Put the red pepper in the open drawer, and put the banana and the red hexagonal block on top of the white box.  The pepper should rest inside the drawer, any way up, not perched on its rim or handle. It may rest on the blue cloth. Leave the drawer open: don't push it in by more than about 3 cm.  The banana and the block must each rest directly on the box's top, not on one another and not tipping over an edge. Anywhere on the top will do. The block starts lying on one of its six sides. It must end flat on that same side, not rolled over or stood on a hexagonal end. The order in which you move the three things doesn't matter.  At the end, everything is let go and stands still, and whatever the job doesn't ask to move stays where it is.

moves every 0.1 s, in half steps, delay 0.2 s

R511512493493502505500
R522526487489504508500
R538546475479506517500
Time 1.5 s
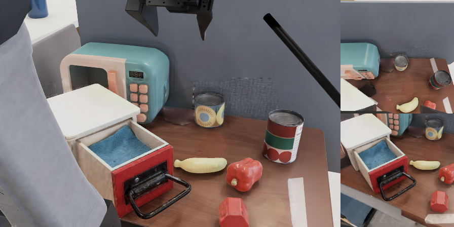C528 R508534382525569568594500465073

R547572464468508524500
R537576465466504525500
R530582460466502529500
R528580458467502534500
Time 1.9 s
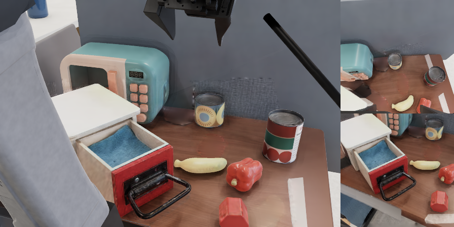C528 R515537380526573564591503459073

R523566463471500530500
R526572459471502532500
R524576457471502536500
R519566462473502533500
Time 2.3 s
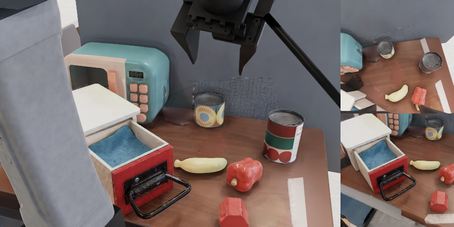C528 R523546375519582554589509455073

R522570459473504537500
R522572459474506541500
R517558464479506535500
R518562460479506535500
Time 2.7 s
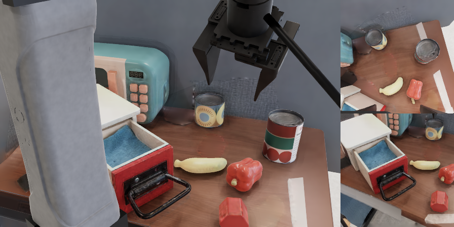C528 R529554371509589544585516450073

R509558463481504536500
R511556467481506536500
R504546470484504528500
R496542473486504526500
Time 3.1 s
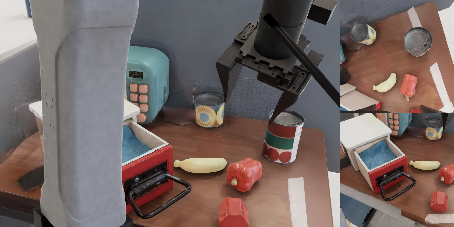C528 R535562368500593538579523444073

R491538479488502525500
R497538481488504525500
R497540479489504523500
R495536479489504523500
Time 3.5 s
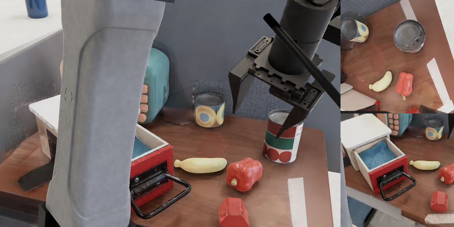C528 R538566366494594534576527440073

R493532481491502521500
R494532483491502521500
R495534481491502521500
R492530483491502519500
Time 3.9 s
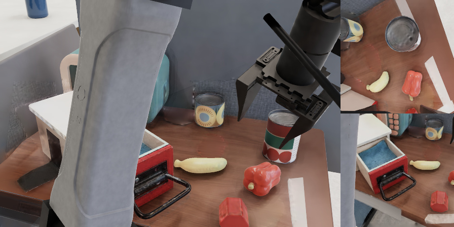C528 R539569365490594533573530438073

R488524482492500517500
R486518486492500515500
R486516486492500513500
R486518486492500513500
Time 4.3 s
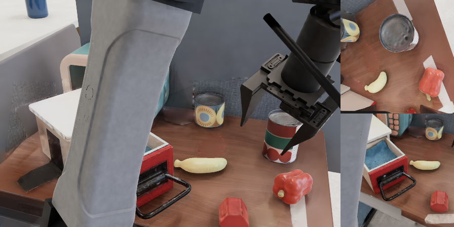C528 R540571364487594532571531437073

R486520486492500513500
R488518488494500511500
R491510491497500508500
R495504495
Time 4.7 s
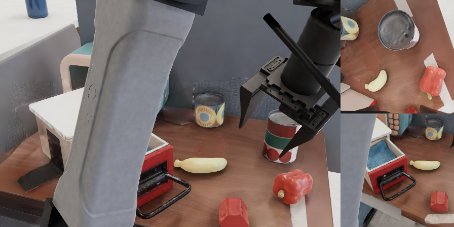C528 R539572363484594530570532437073

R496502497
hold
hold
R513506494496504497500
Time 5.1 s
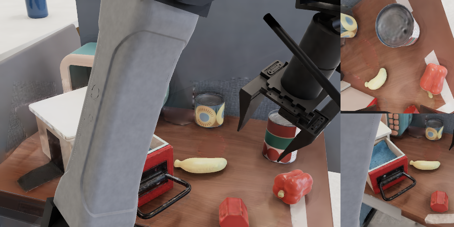C528 R539573362482594529569533436073

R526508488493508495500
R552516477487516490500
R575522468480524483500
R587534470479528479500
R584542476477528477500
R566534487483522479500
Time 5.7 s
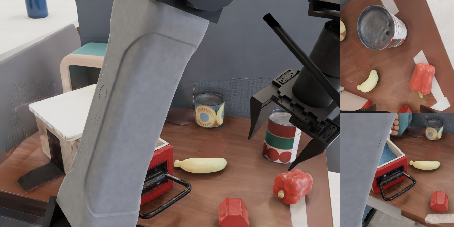C528 R544576359485595526566529431073

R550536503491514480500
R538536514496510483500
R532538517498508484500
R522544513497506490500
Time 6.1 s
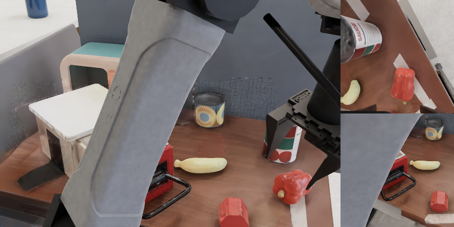C528 R550582356490598519561521424073

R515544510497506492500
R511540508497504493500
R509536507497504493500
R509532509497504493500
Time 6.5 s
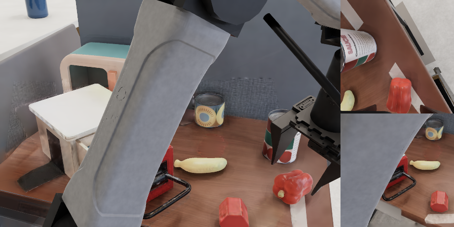C528 R552586357494598520560520423073

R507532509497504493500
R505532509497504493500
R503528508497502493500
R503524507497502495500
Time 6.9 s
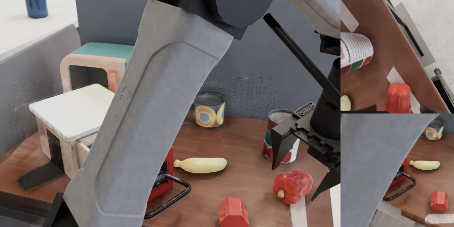C528 R553589358494598520560519422073

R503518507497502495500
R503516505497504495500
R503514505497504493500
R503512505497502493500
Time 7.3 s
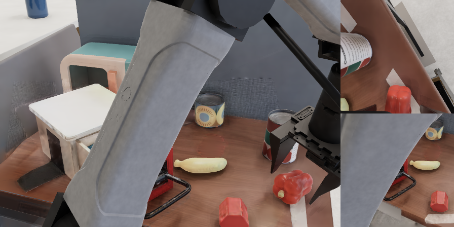C528 R553590358494598520560519422073

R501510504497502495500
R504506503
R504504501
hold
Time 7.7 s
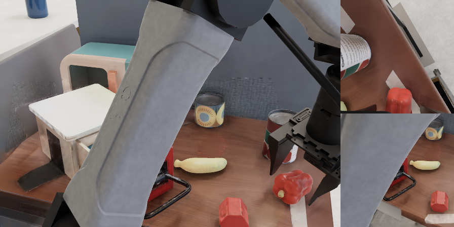C528 R553592359496598519560517422073

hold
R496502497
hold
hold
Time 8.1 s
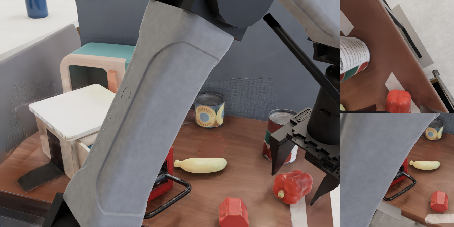C528 R554592359497598519560516421073

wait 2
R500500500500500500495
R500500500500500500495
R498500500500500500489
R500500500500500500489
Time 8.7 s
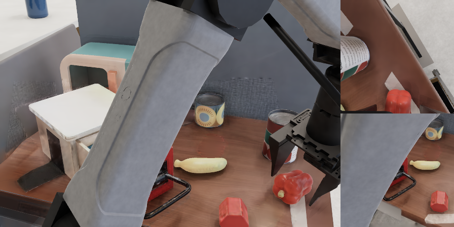C528 R553592359497598518559516421068

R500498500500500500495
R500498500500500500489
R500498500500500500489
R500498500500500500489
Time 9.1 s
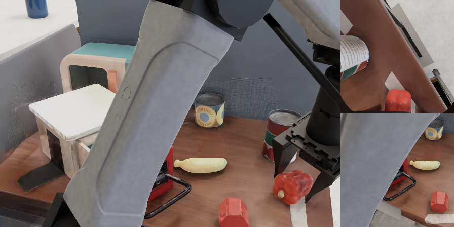C528 R553592359497598518559516421054

R500498500500500500489
R500498500500500500489
R500498500500500500489
R502498500500500500489
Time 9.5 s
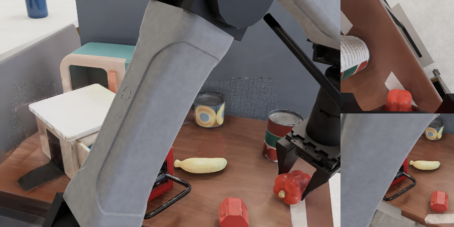C528 R553592359497598518559517421041

R502498500500500500495
R502498500500498500495
R500476500500498500495
R500452500500500500505
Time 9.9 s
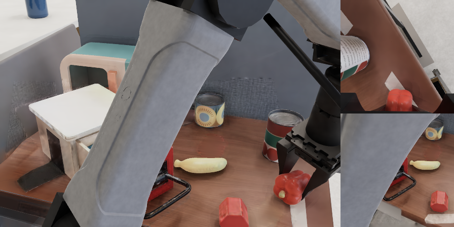C528 R553592359497598518559517421039

R477414503
R458380510502504498500
R436378513503506496500
R423384517505508493500
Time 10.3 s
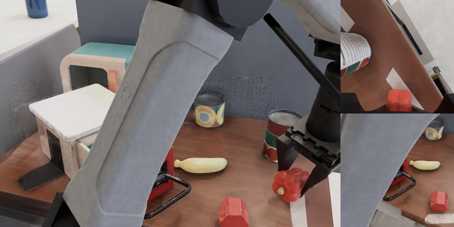C528 R551589358494598516559517421039

R419404517505510493500
R435442503502510498500
R430462496498510502500
R424470497498512502500
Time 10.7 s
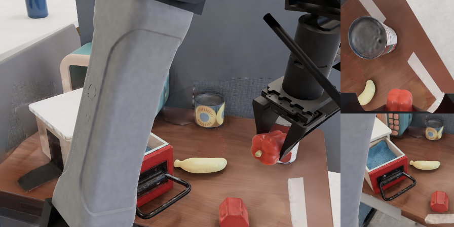C528 R541574362498598519559517421039

R409464499498512500500
R429462504502508498500
R432460507505510497500
R429464504502512498500
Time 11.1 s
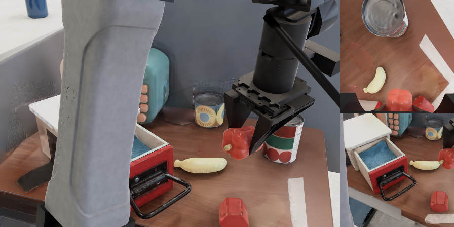C528 R529572363497599517556516419039

R415466502502512498500
R433468505502510498500
R433468505502512498500
R429470502502514498500
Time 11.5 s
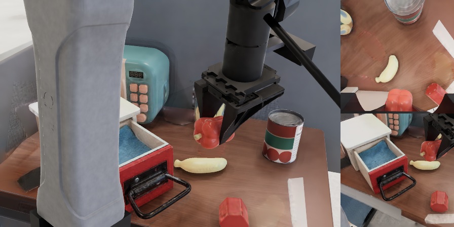C528 R518569365497599517555515418039

R415468500502514498500
R430470498502510498500
R434474499502512498500
R432480498502514498500
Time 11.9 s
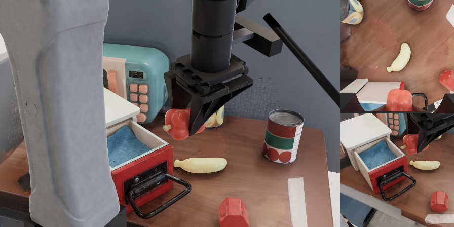C528 R507566367498599517553515417039

R424484497500514498500
R432482498502512500500
R452492497502514500500
R467506493502514500500
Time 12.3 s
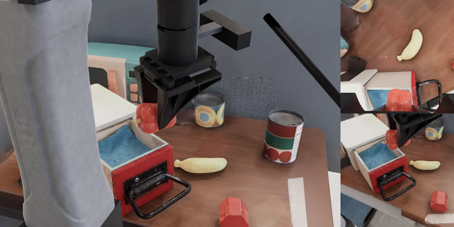C528 R495565368499599517552515416039

R471512492502512498500
R474510498507508497500
R480502509511506495500
R488496514513506496500
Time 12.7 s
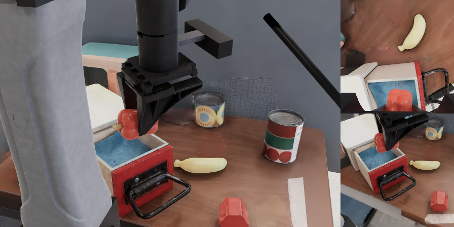C528 R489568366499599512548512413039

R490496515513504496500
R490496513513504496500
R488498510512504498500
R490496511512504498500
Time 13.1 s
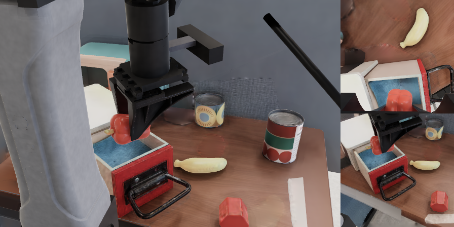C528 R487570367499599513546511412039

R494492511512504498500
R499488510513502496500
R499486510511502495500
R499486508510502497500
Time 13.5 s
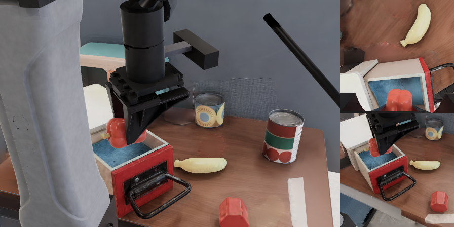C528 R485571367500599513546512412039

R499484508510502497500
R501484506510500497500
R499486506508500497500
R499492504506500499500
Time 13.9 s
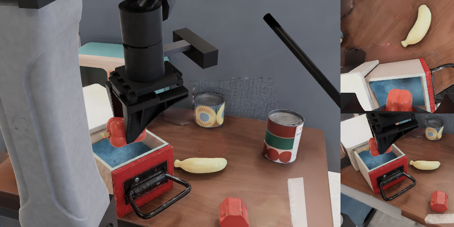C528 R485571367500599514545512412039

hold
hold
hold
hold
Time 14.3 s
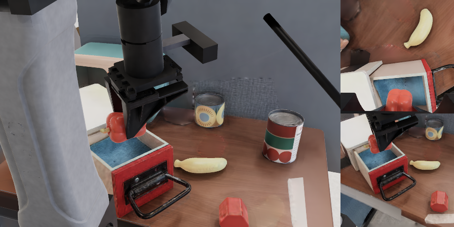C528 R485569368501598518545515412039

hold
R498506500
R498512502
R496514501
R495516505
R495516507
R495516507
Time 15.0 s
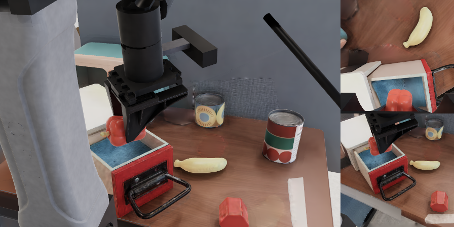C528 R485571368501598517545515412039

R497520506
R497522504
R500524502
R498524502
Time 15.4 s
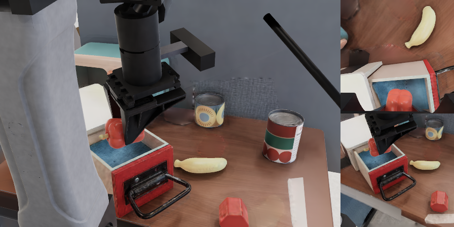C528 R484573369501598519545516412039

R500526502
R500524502
R500526502
R500528502
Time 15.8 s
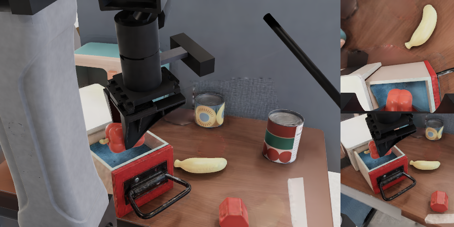C528 R484575369502598519545517412039

R500528500
R498532500494500501500
R498532500494500501500
R500532500494500501500
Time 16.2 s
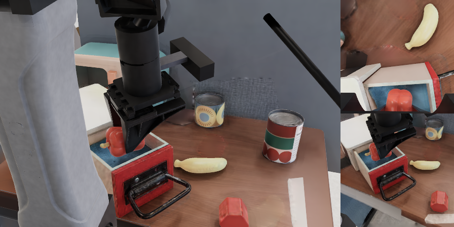C528 R484577369502598520545517412039

R500532500494500501500
R500532500
R500530500
R498530500
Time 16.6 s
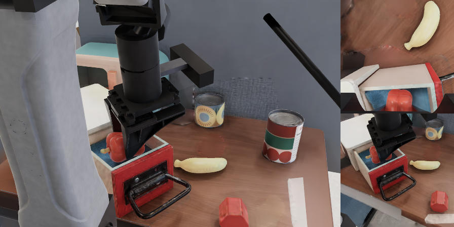C528 R484579369502598520545517412039

R498530500
R498530500
R498532498
R498532498
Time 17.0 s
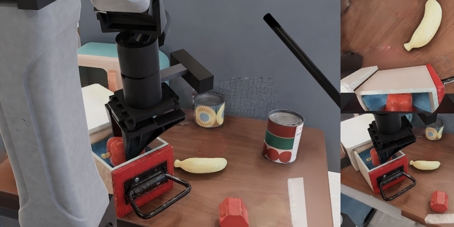C528 R484582369502598520545517412039

R498532498494498501500
R500500500500500500500
hold
R500498500
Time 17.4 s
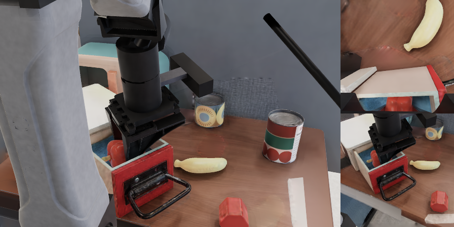C528 R484583369502598520545518412039

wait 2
R500500500500500500514
R500500500500500500511
R500498500500500500507
hold
R501476496
R503454494498502500500
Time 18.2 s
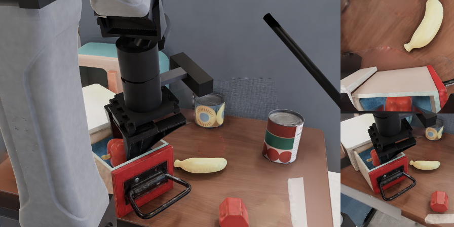C528 R484583369502598521545518412048

R526426500495516493500
R550406507492530487500
R573416514488540484500
R588442508482544485500
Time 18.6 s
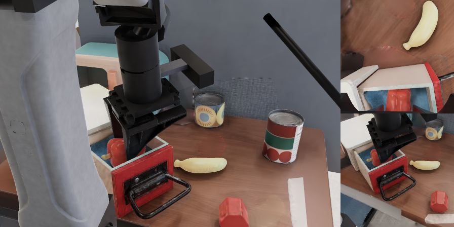C528 R485577369503598520543517411048

R579474495477538489500
R578504493473536492500
R574514494473534492500
R573514500477534493500
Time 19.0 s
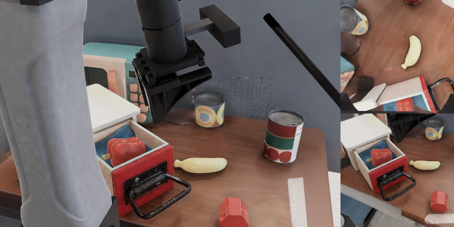C528 R497566374515597518526514404048

R552508501483524494500
R537518497486518496500
R527526496488514496500
R527532496488514498500
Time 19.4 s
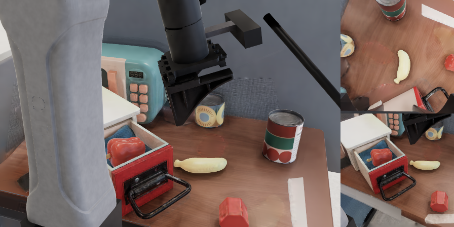C528 R506567375521597508512506401048

R529534498488514498500
R526532500490512499500
R524530503492510499500
R523528505494510497500
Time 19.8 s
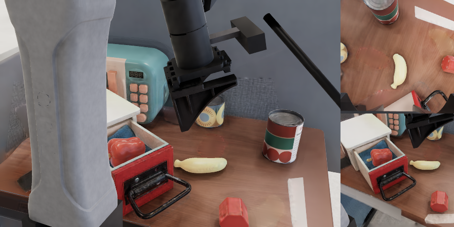C528 R508570375522597503507501400048

R523528505496508497500
R523528505496508497500
R520528503496508499500
R516526500494506499500
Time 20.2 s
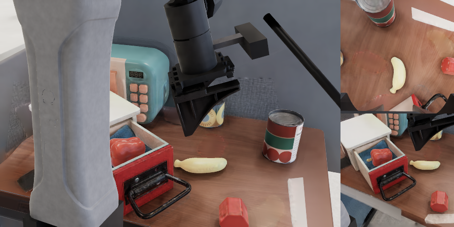C528 R510572375523597501504500400048

R512524500494504501500
R510522497494504501500
R508522497494504501500
R508520497494504501500
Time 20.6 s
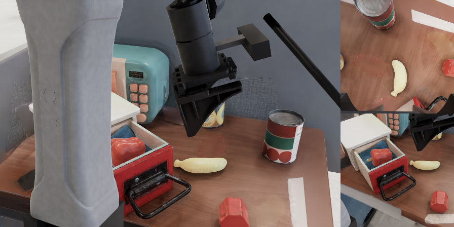C528 R511573376524597501502501400048

R508518497
R506510499
hold
hold
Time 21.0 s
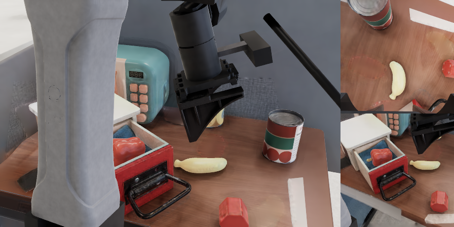C528 R512576375523597498501498400048

hold
hold
R504512501500500500511
R510526499500500500511
R516548498500500500505
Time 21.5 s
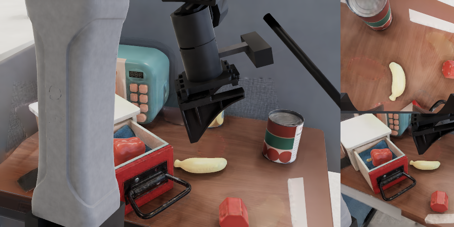C528 R512576375524597498500498400051

R517560494
R517560496
R512538502
R511528508504496499500
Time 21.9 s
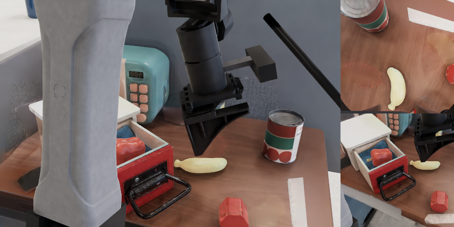C528 R514582375523597497498497400059

R509524505504494499500
R506528501
R505530497
R503526496
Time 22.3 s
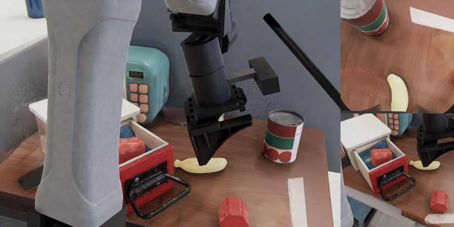C528 R516587375524597498497499400059

R502522498
R502522498
R503522496
R499518496
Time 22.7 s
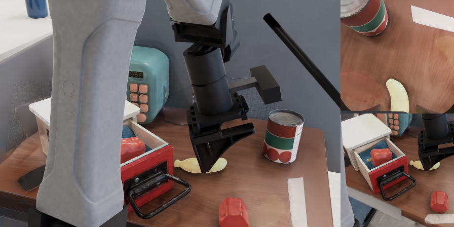C528 R517591375525597499498499400059

R497512495
R495506495
R495506495
R495506493
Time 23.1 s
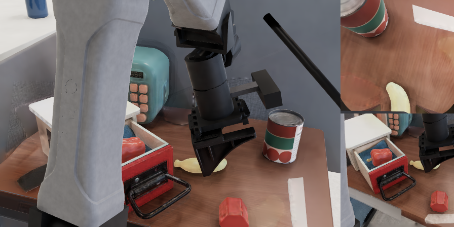C528 R518592376525597499498500400059

R495506493
R495504493
R495502495
R496502497
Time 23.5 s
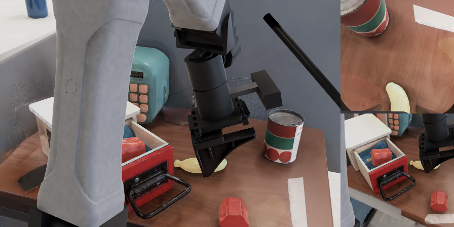C528 R518593375525597499499499400059

hold
hold
hold
R498500502500502500495
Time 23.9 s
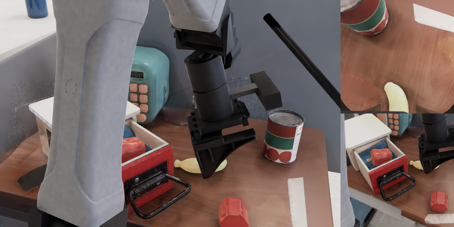C528 R518593375524597498500498400059

R498500502500502500495
R498500500500502500489
R498500500500502500489
R498500500500502500495
R498500500500500500489
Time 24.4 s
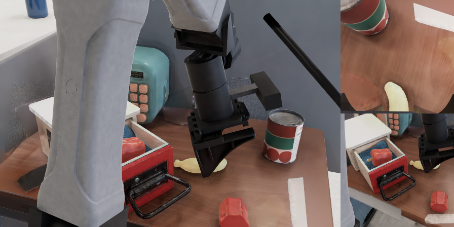C528 R518593375524597499500498400044

R498500500500500500489
R498500500500500500489
R498500500500500500489
R498500500500500500489
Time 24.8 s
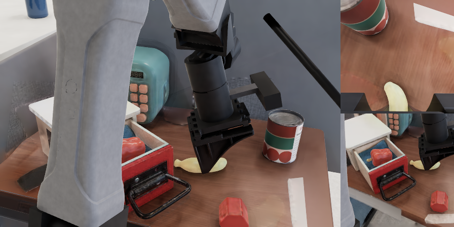C528 R518593375524597499500498400029

R498500500500500500489
R500500500500500500489
R500500500500500500495
R500500500500500500495
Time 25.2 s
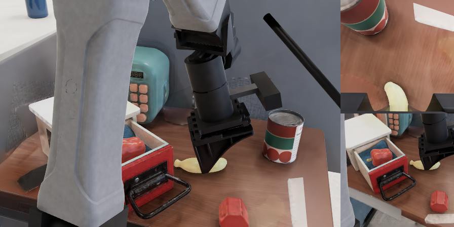C528 R518593375524597499500499400026

R498476500500500500495
R500450500500500500505
R490406501
R483360506
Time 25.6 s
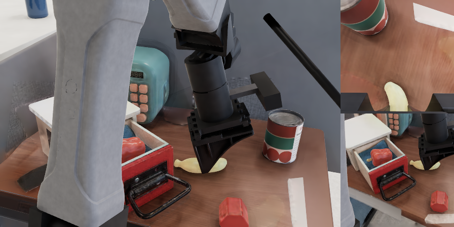C528 R518593375524597498500498400025

R459334518507500497500
R461366517509500495500
R437382505
R426416492
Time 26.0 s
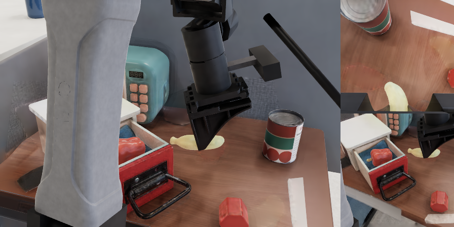C528 R515579377524597499500498400026

R420426497
R417428504
R445436502505506495500
R449440505507508493500
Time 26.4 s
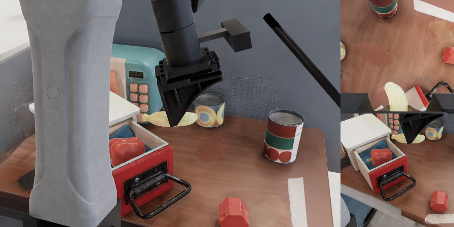C528 R502570378522598496502496400026

R442444508507508493500
R429444514509506493500
R441448514509504493500
R443454514509506493500
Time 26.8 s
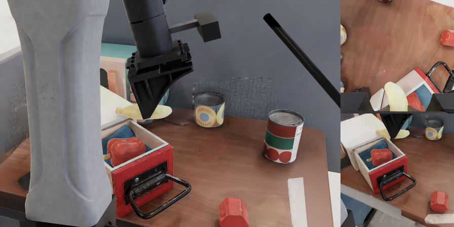C528 R491567378522597495502494400026

R442458512507508495500
R437460515507508495500
R443466514507506495500
R456484512503506494500
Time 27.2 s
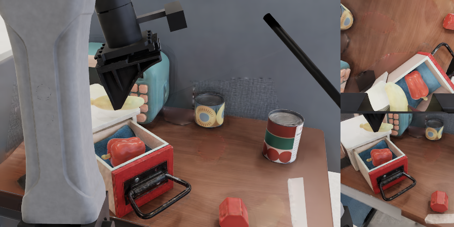C528 R479563380522597497502496400026

R468496510501506494500
R472500510501506494500
R476496513503504494500
R480492513505502495500
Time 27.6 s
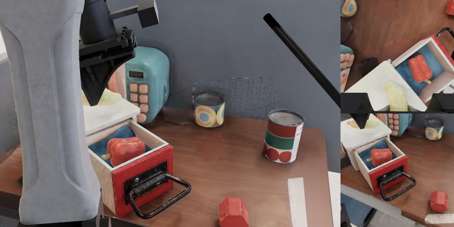C528 R470563381523597497501497400026

R486490514505502497500
R490490515507502497500
R490490515507502497500
R486492514505502497500
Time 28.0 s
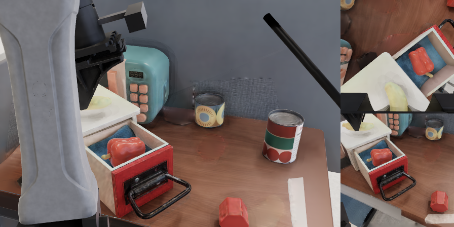C528 R466565382523597496500496400026

R486492514
R492492513
R498486514507500497500
R500482514508500497500
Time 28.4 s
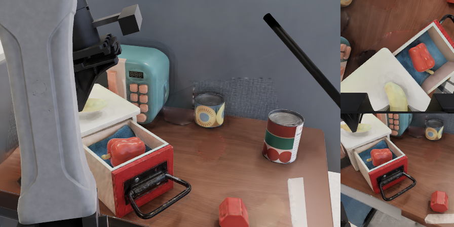C528 R464566382524597496499496400026

R502480514507500497500
R502480512507498497500
R502482512507498497500
R501488508
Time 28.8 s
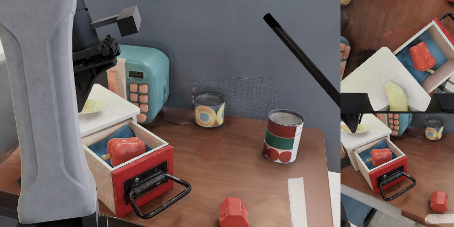C528 R463566382524597496499496400026

R502494502
R502496500
hold
hold
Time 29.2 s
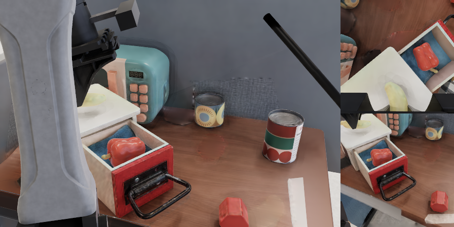C528 R463565384525597499499499400026

hold
R500504498
R500510498
R500514498
R500520498
R501526496
R501528496
R501532496
R500532500
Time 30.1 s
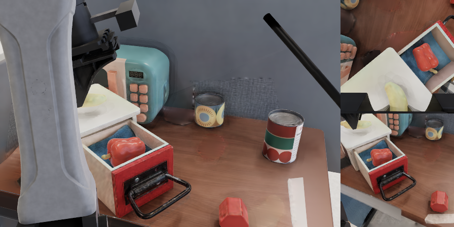C528 R464565384525597498499498400026

R500532500
R500532502
R500534502
R500532502
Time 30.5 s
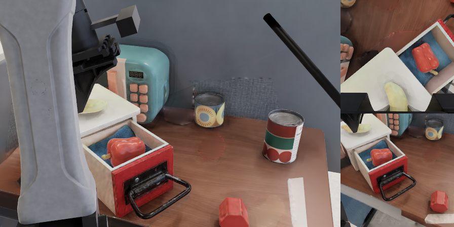C528 R464567383525597498499498400026

R500500500
hold
R500498500
hold
R500500500500500500526
R500500500500500500526
R500498502500500500518
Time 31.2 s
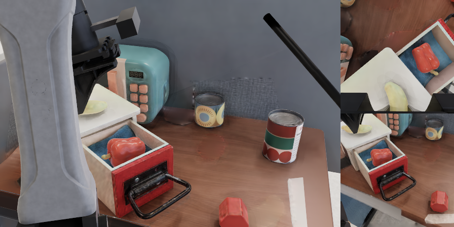C528 R464568383525597498499498400029

hold
R498476500
R498454498
R531436470
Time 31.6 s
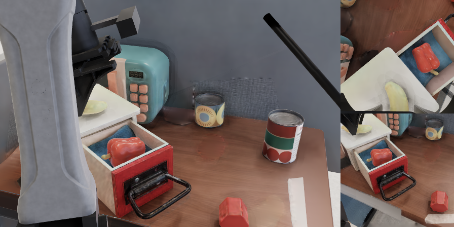C528 R464567383525597498499498400053

R561428440498502500500
R580446418
R589462412494504499500
R583488413490500499500
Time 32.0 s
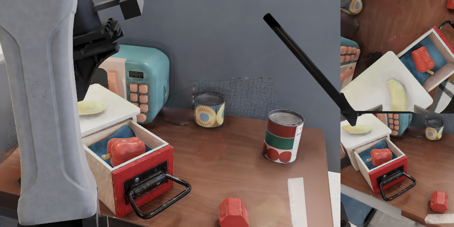C528 R467558382525597501498502400053

R556504433488496500500
R555508439492496501500
R557504439494496501500
R568502433
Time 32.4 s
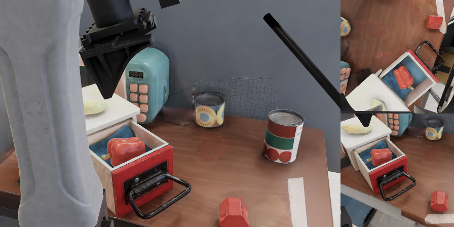C528 R480554372525597498495500400053

R553500451
R551504455500494500500
R555508453502494500500
R568508447
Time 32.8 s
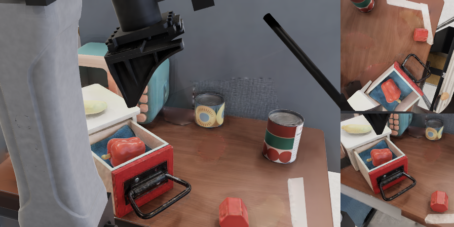C528 R490553363525597496493498400053

R553506457
R550510463502492502500
R552520461502492502500
R563528454502494502500
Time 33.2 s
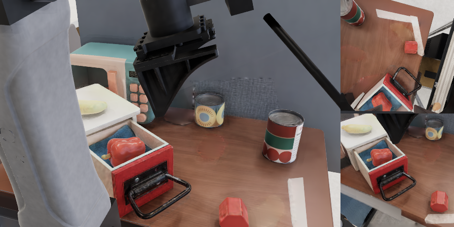C528 R500553355525597495491497400053

R547524464504494503500
R542534474506490503500
R543548480508490503500
R548560476508494503500
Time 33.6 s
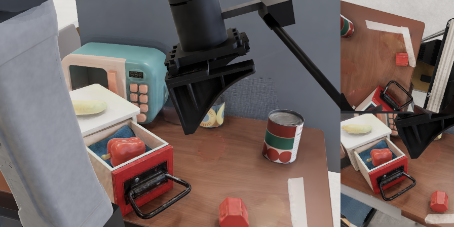C528 R509555348525597493489495401053

R540548486508494503500
R530546500510492501500
R521546509510492499500
R515554506508494501500
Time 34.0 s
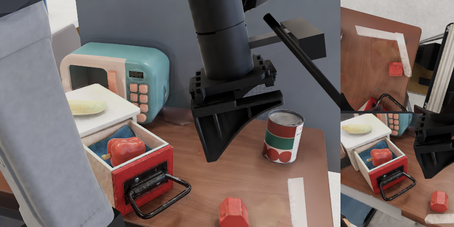C528 R516562343524597492489495401053

R512550504506494503500
R513542506506496503500
R511540506506496503500
R508540503503498505500
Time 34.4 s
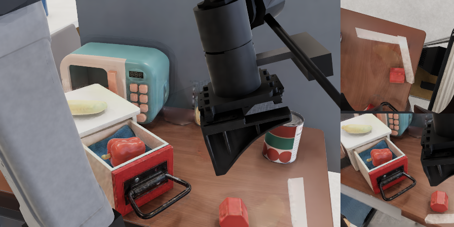C528 R519567343525597495491497400053

R504540501501498506500
R502538500501498506500
R502538500503498507500
R500534500503498507500
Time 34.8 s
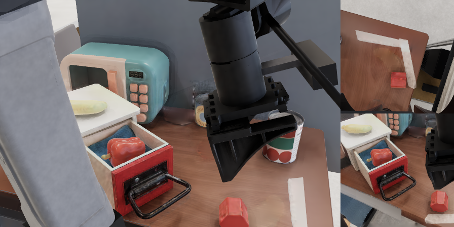C528 R521570343526597496491498400053

R498530500501498506500
R496526501501498506500
R494524499501498506500
R492524499501498506500
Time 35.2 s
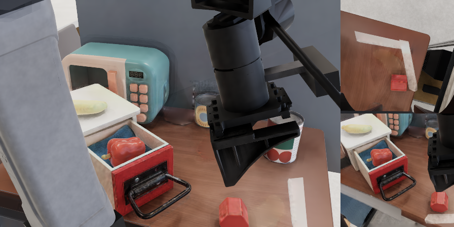C528 R522572343526596496491498400053

R490522497501498506500
R492518497501498506500
R496510499
R500504502
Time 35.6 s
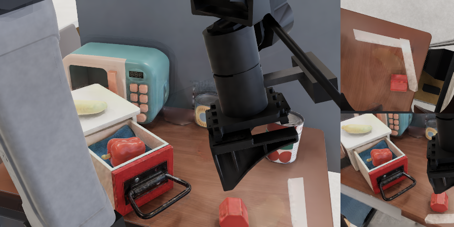C528 R521574343524597496492498400053

hold
hold
hold
hold
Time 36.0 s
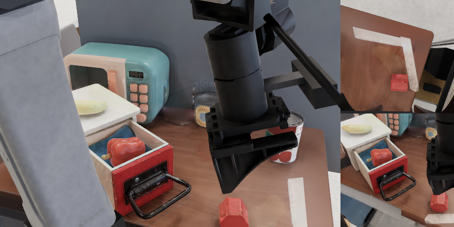C528 R521575343523597498493499400053

R505514497498502500513
R508528497498504500513
R513548496498504500508
R518556499498506498500
R522552501
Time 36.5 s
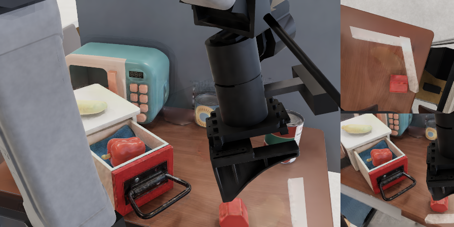C528 R521577342522597497492498400067

R521532507503502494500
R523524509503502492500
R521520509503502494500
R520524505
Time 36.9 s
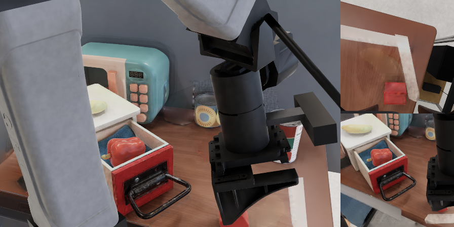C528 R522585341521598495490497401067

R514522502
R512520502
R512516504
R512518502
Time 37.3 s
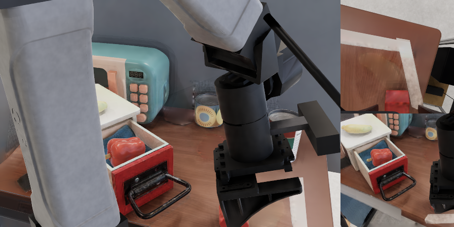C528 R524589342522597495489498401067

R510518501
R508512501
R506506503
R506500503
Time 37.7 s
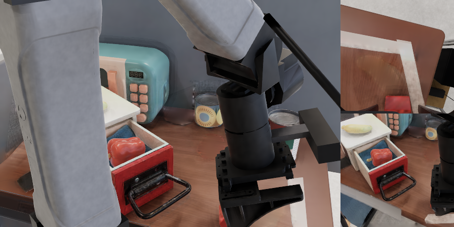C528 R525592342522597495489498401067

R506500503
hold
hold
hold
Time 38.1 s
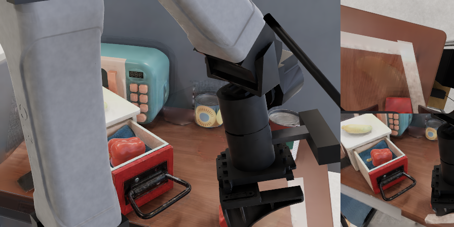C528 R525592342523597496489498401067

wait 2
R504498501500500498495
R504498501500500498495
R504498501500500498489
R502498500500500498489
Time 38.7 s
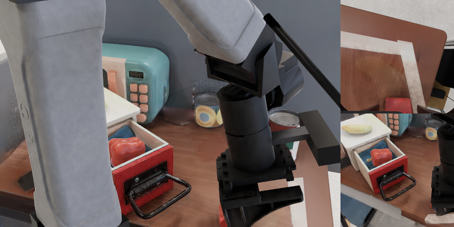C528 R525593342522597495489498401061

R502498500500500498489
R502498500500500498489
R500498498500500498489
R500498498500500498489
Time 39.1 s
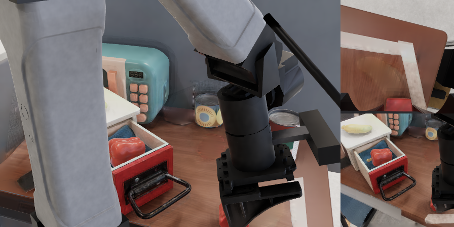C528 R526593342523597496489498401043

R500498498500500500489
R500498498500500500495
R500498498500500500489
R500498498500500500495
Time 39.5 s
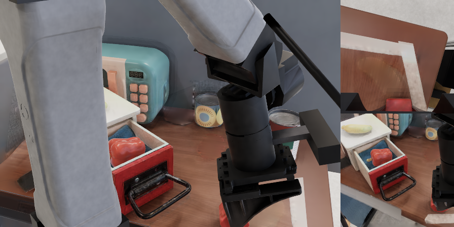C528 R526593342523597496489498401036

R500498498500500500495
R492476499500500500495
R486454500500500500505
R468414510500492500500
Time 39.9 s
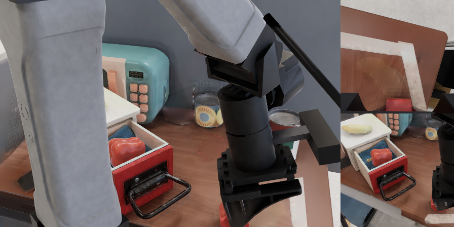C528 R526593342523597496489498401036

R452382524500484500500
R433374547500474500500
R415382557498468502500
R408418550493472505500
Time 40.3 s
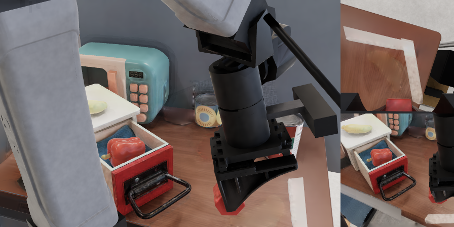C528 R523581345525597499495500400036

R411442540491478507500
R420456535491484507500
R446468523493492505500
R449474531493492503500
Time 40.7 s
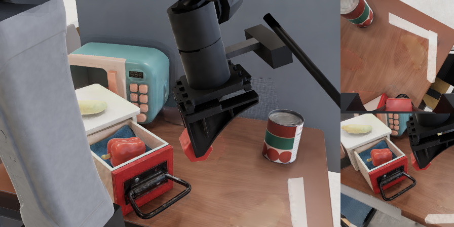C528 R511568355525597505515501401036

R446478539493490503500
R434476551493484503500
R447480543495488503500
R450480541496490501500
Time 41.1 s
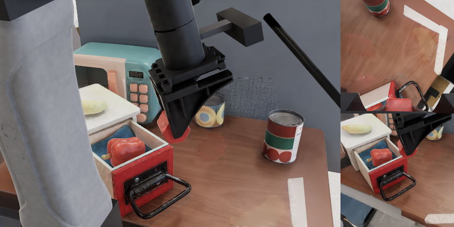C528 R503564361525597506524500403036

R447480543494490501500
R436476554494484501500
R447480543496488501500
R450480539496488501500
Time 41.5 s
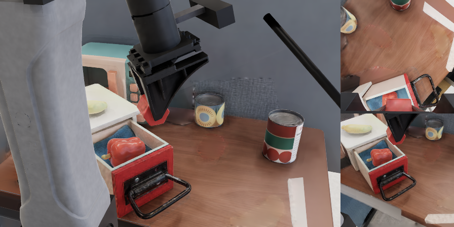C528 R495561370524597508534499406036

R446480539494488501500
R436476552494484501500
R444482540494486501500
R446484537494488501500
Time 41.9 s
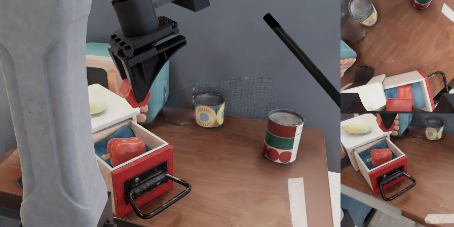C528 R488558378523597511543500410036

R444486537492486501500
R436482550492482501500
R444488537494486501500
R445496535494484501500
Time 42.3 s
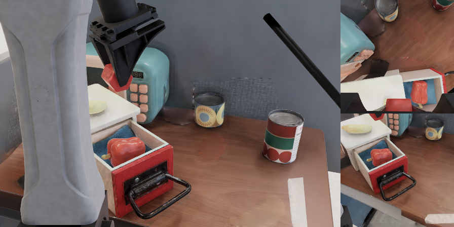C528 R480555386522597513551500414036

R443504532490484501500
R437506544492482501500
R442508536492482501500
R455524516492484501500
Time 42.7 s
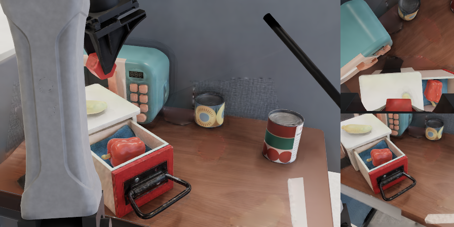C528 R472553395521597515558500419036

R471532506492488501500
R475540503492490501500
R477548507492490501500
R475550509492490501500
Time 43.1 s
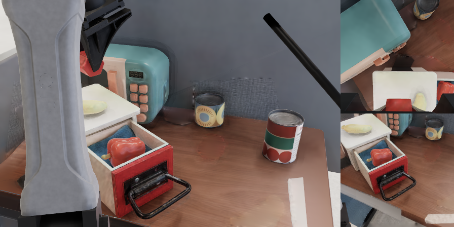C528 R467554399520597517564500423036

R474546510494492501500
R475542509496492501500
R477538509496492501500
R477540507495492503500
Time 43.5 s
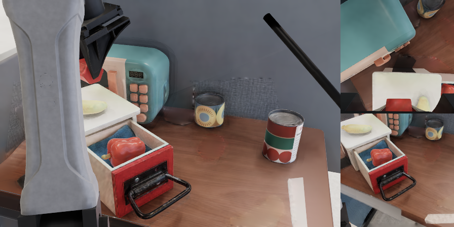C528 R466558400520597516566498425036

R477536509495492503500
R479534505495494503500
R479528503495496503500
R478526501495496503500
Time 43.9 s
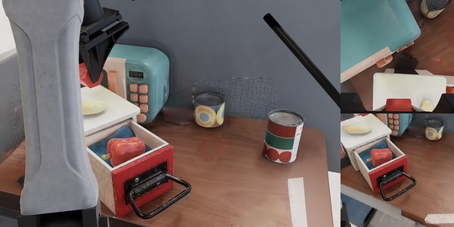C528 R466561401520597516567499426036

R478524499493496503500
R478522499493496503500
R480522499493496503500
R482520499495496503500
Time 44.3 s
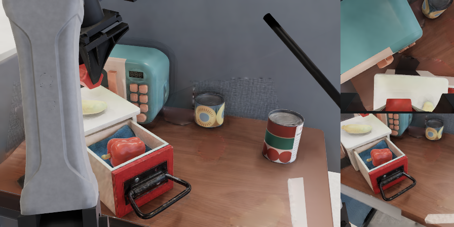C528 R465561401520597517567499426036

R488510500
R494504499
hold
hold
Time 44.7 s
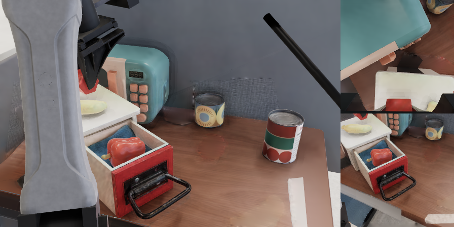C528 R463564401519597515569498427036

hold
hold
R502504500
R500510500
R502512500
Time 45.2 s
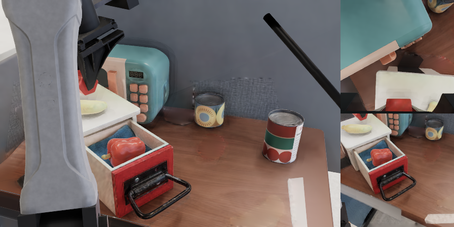C528 R463564401518597515569498427036

R502512500
R500512502
R499510504
R499510504
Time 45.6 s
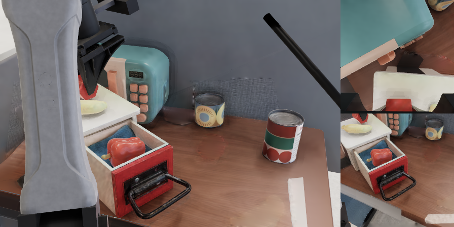C528 R463567400518597514569497428036

R500500500500500500500
hold
hold
hold
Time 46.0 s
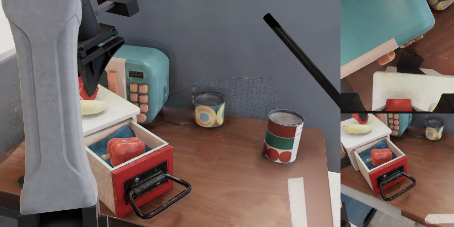C528 R463567400518597514569497428036

R500500500500500500517
R500500500500500500517
R500498500500500500512
hold
R500480500
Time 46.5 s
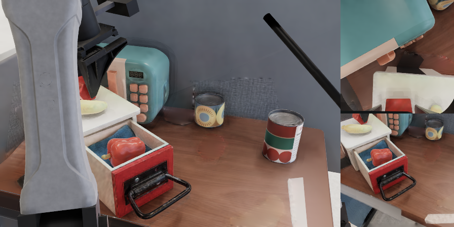C528 R463567400518597514569497428054

R500460500
R501436496503492496500
R501416494507484495500
R505416480510472489500
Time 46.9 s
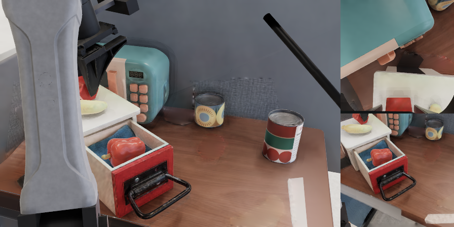C528 R463565401518597514569498428053

R508416469512466486500
R514410460518462484500
R519408454523460483500
R523418449525460483500
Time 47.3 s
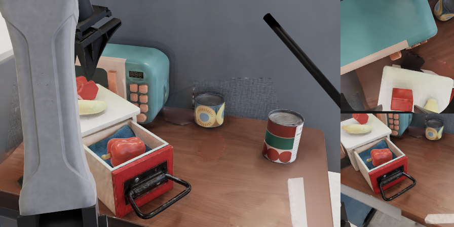C528 R462558401518596520578499437053

R523430455526458486500
R520450473522470489500
R515464492517482492500
R509474507513492494500
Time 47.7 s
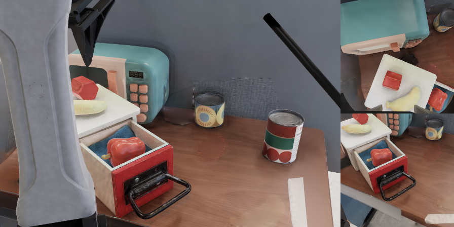C528 R463549392517594531589499454053

R509480505511498495500
R508482501509500495500
R508482499509500495500
R508482497507500497500
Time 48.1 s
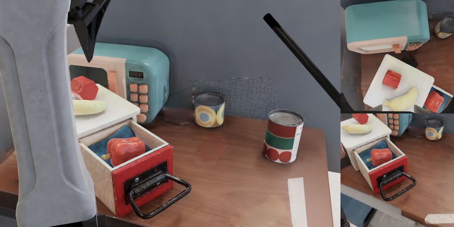C528 R464547392516592535591499459053

R507482497507500497500
R504486499
R502494500
hold
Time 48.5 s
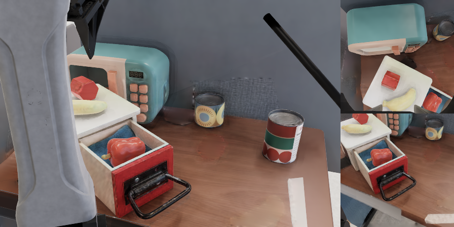C528 R465545392518591538591499459053

hold
hold
hold
hold
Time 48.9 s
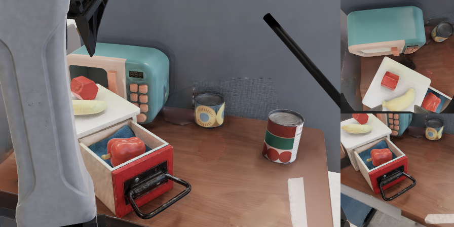C528 R465544392518590538591499459053

hold
hold
hold
hold
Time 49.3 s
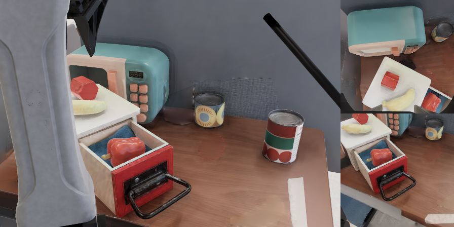C528 R465544392518590538591499459053

hold
hold
hold
hold
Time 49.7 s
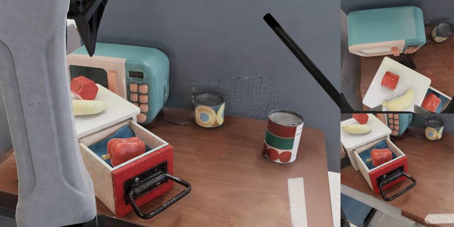C528 R465544392518590538591499459053

done
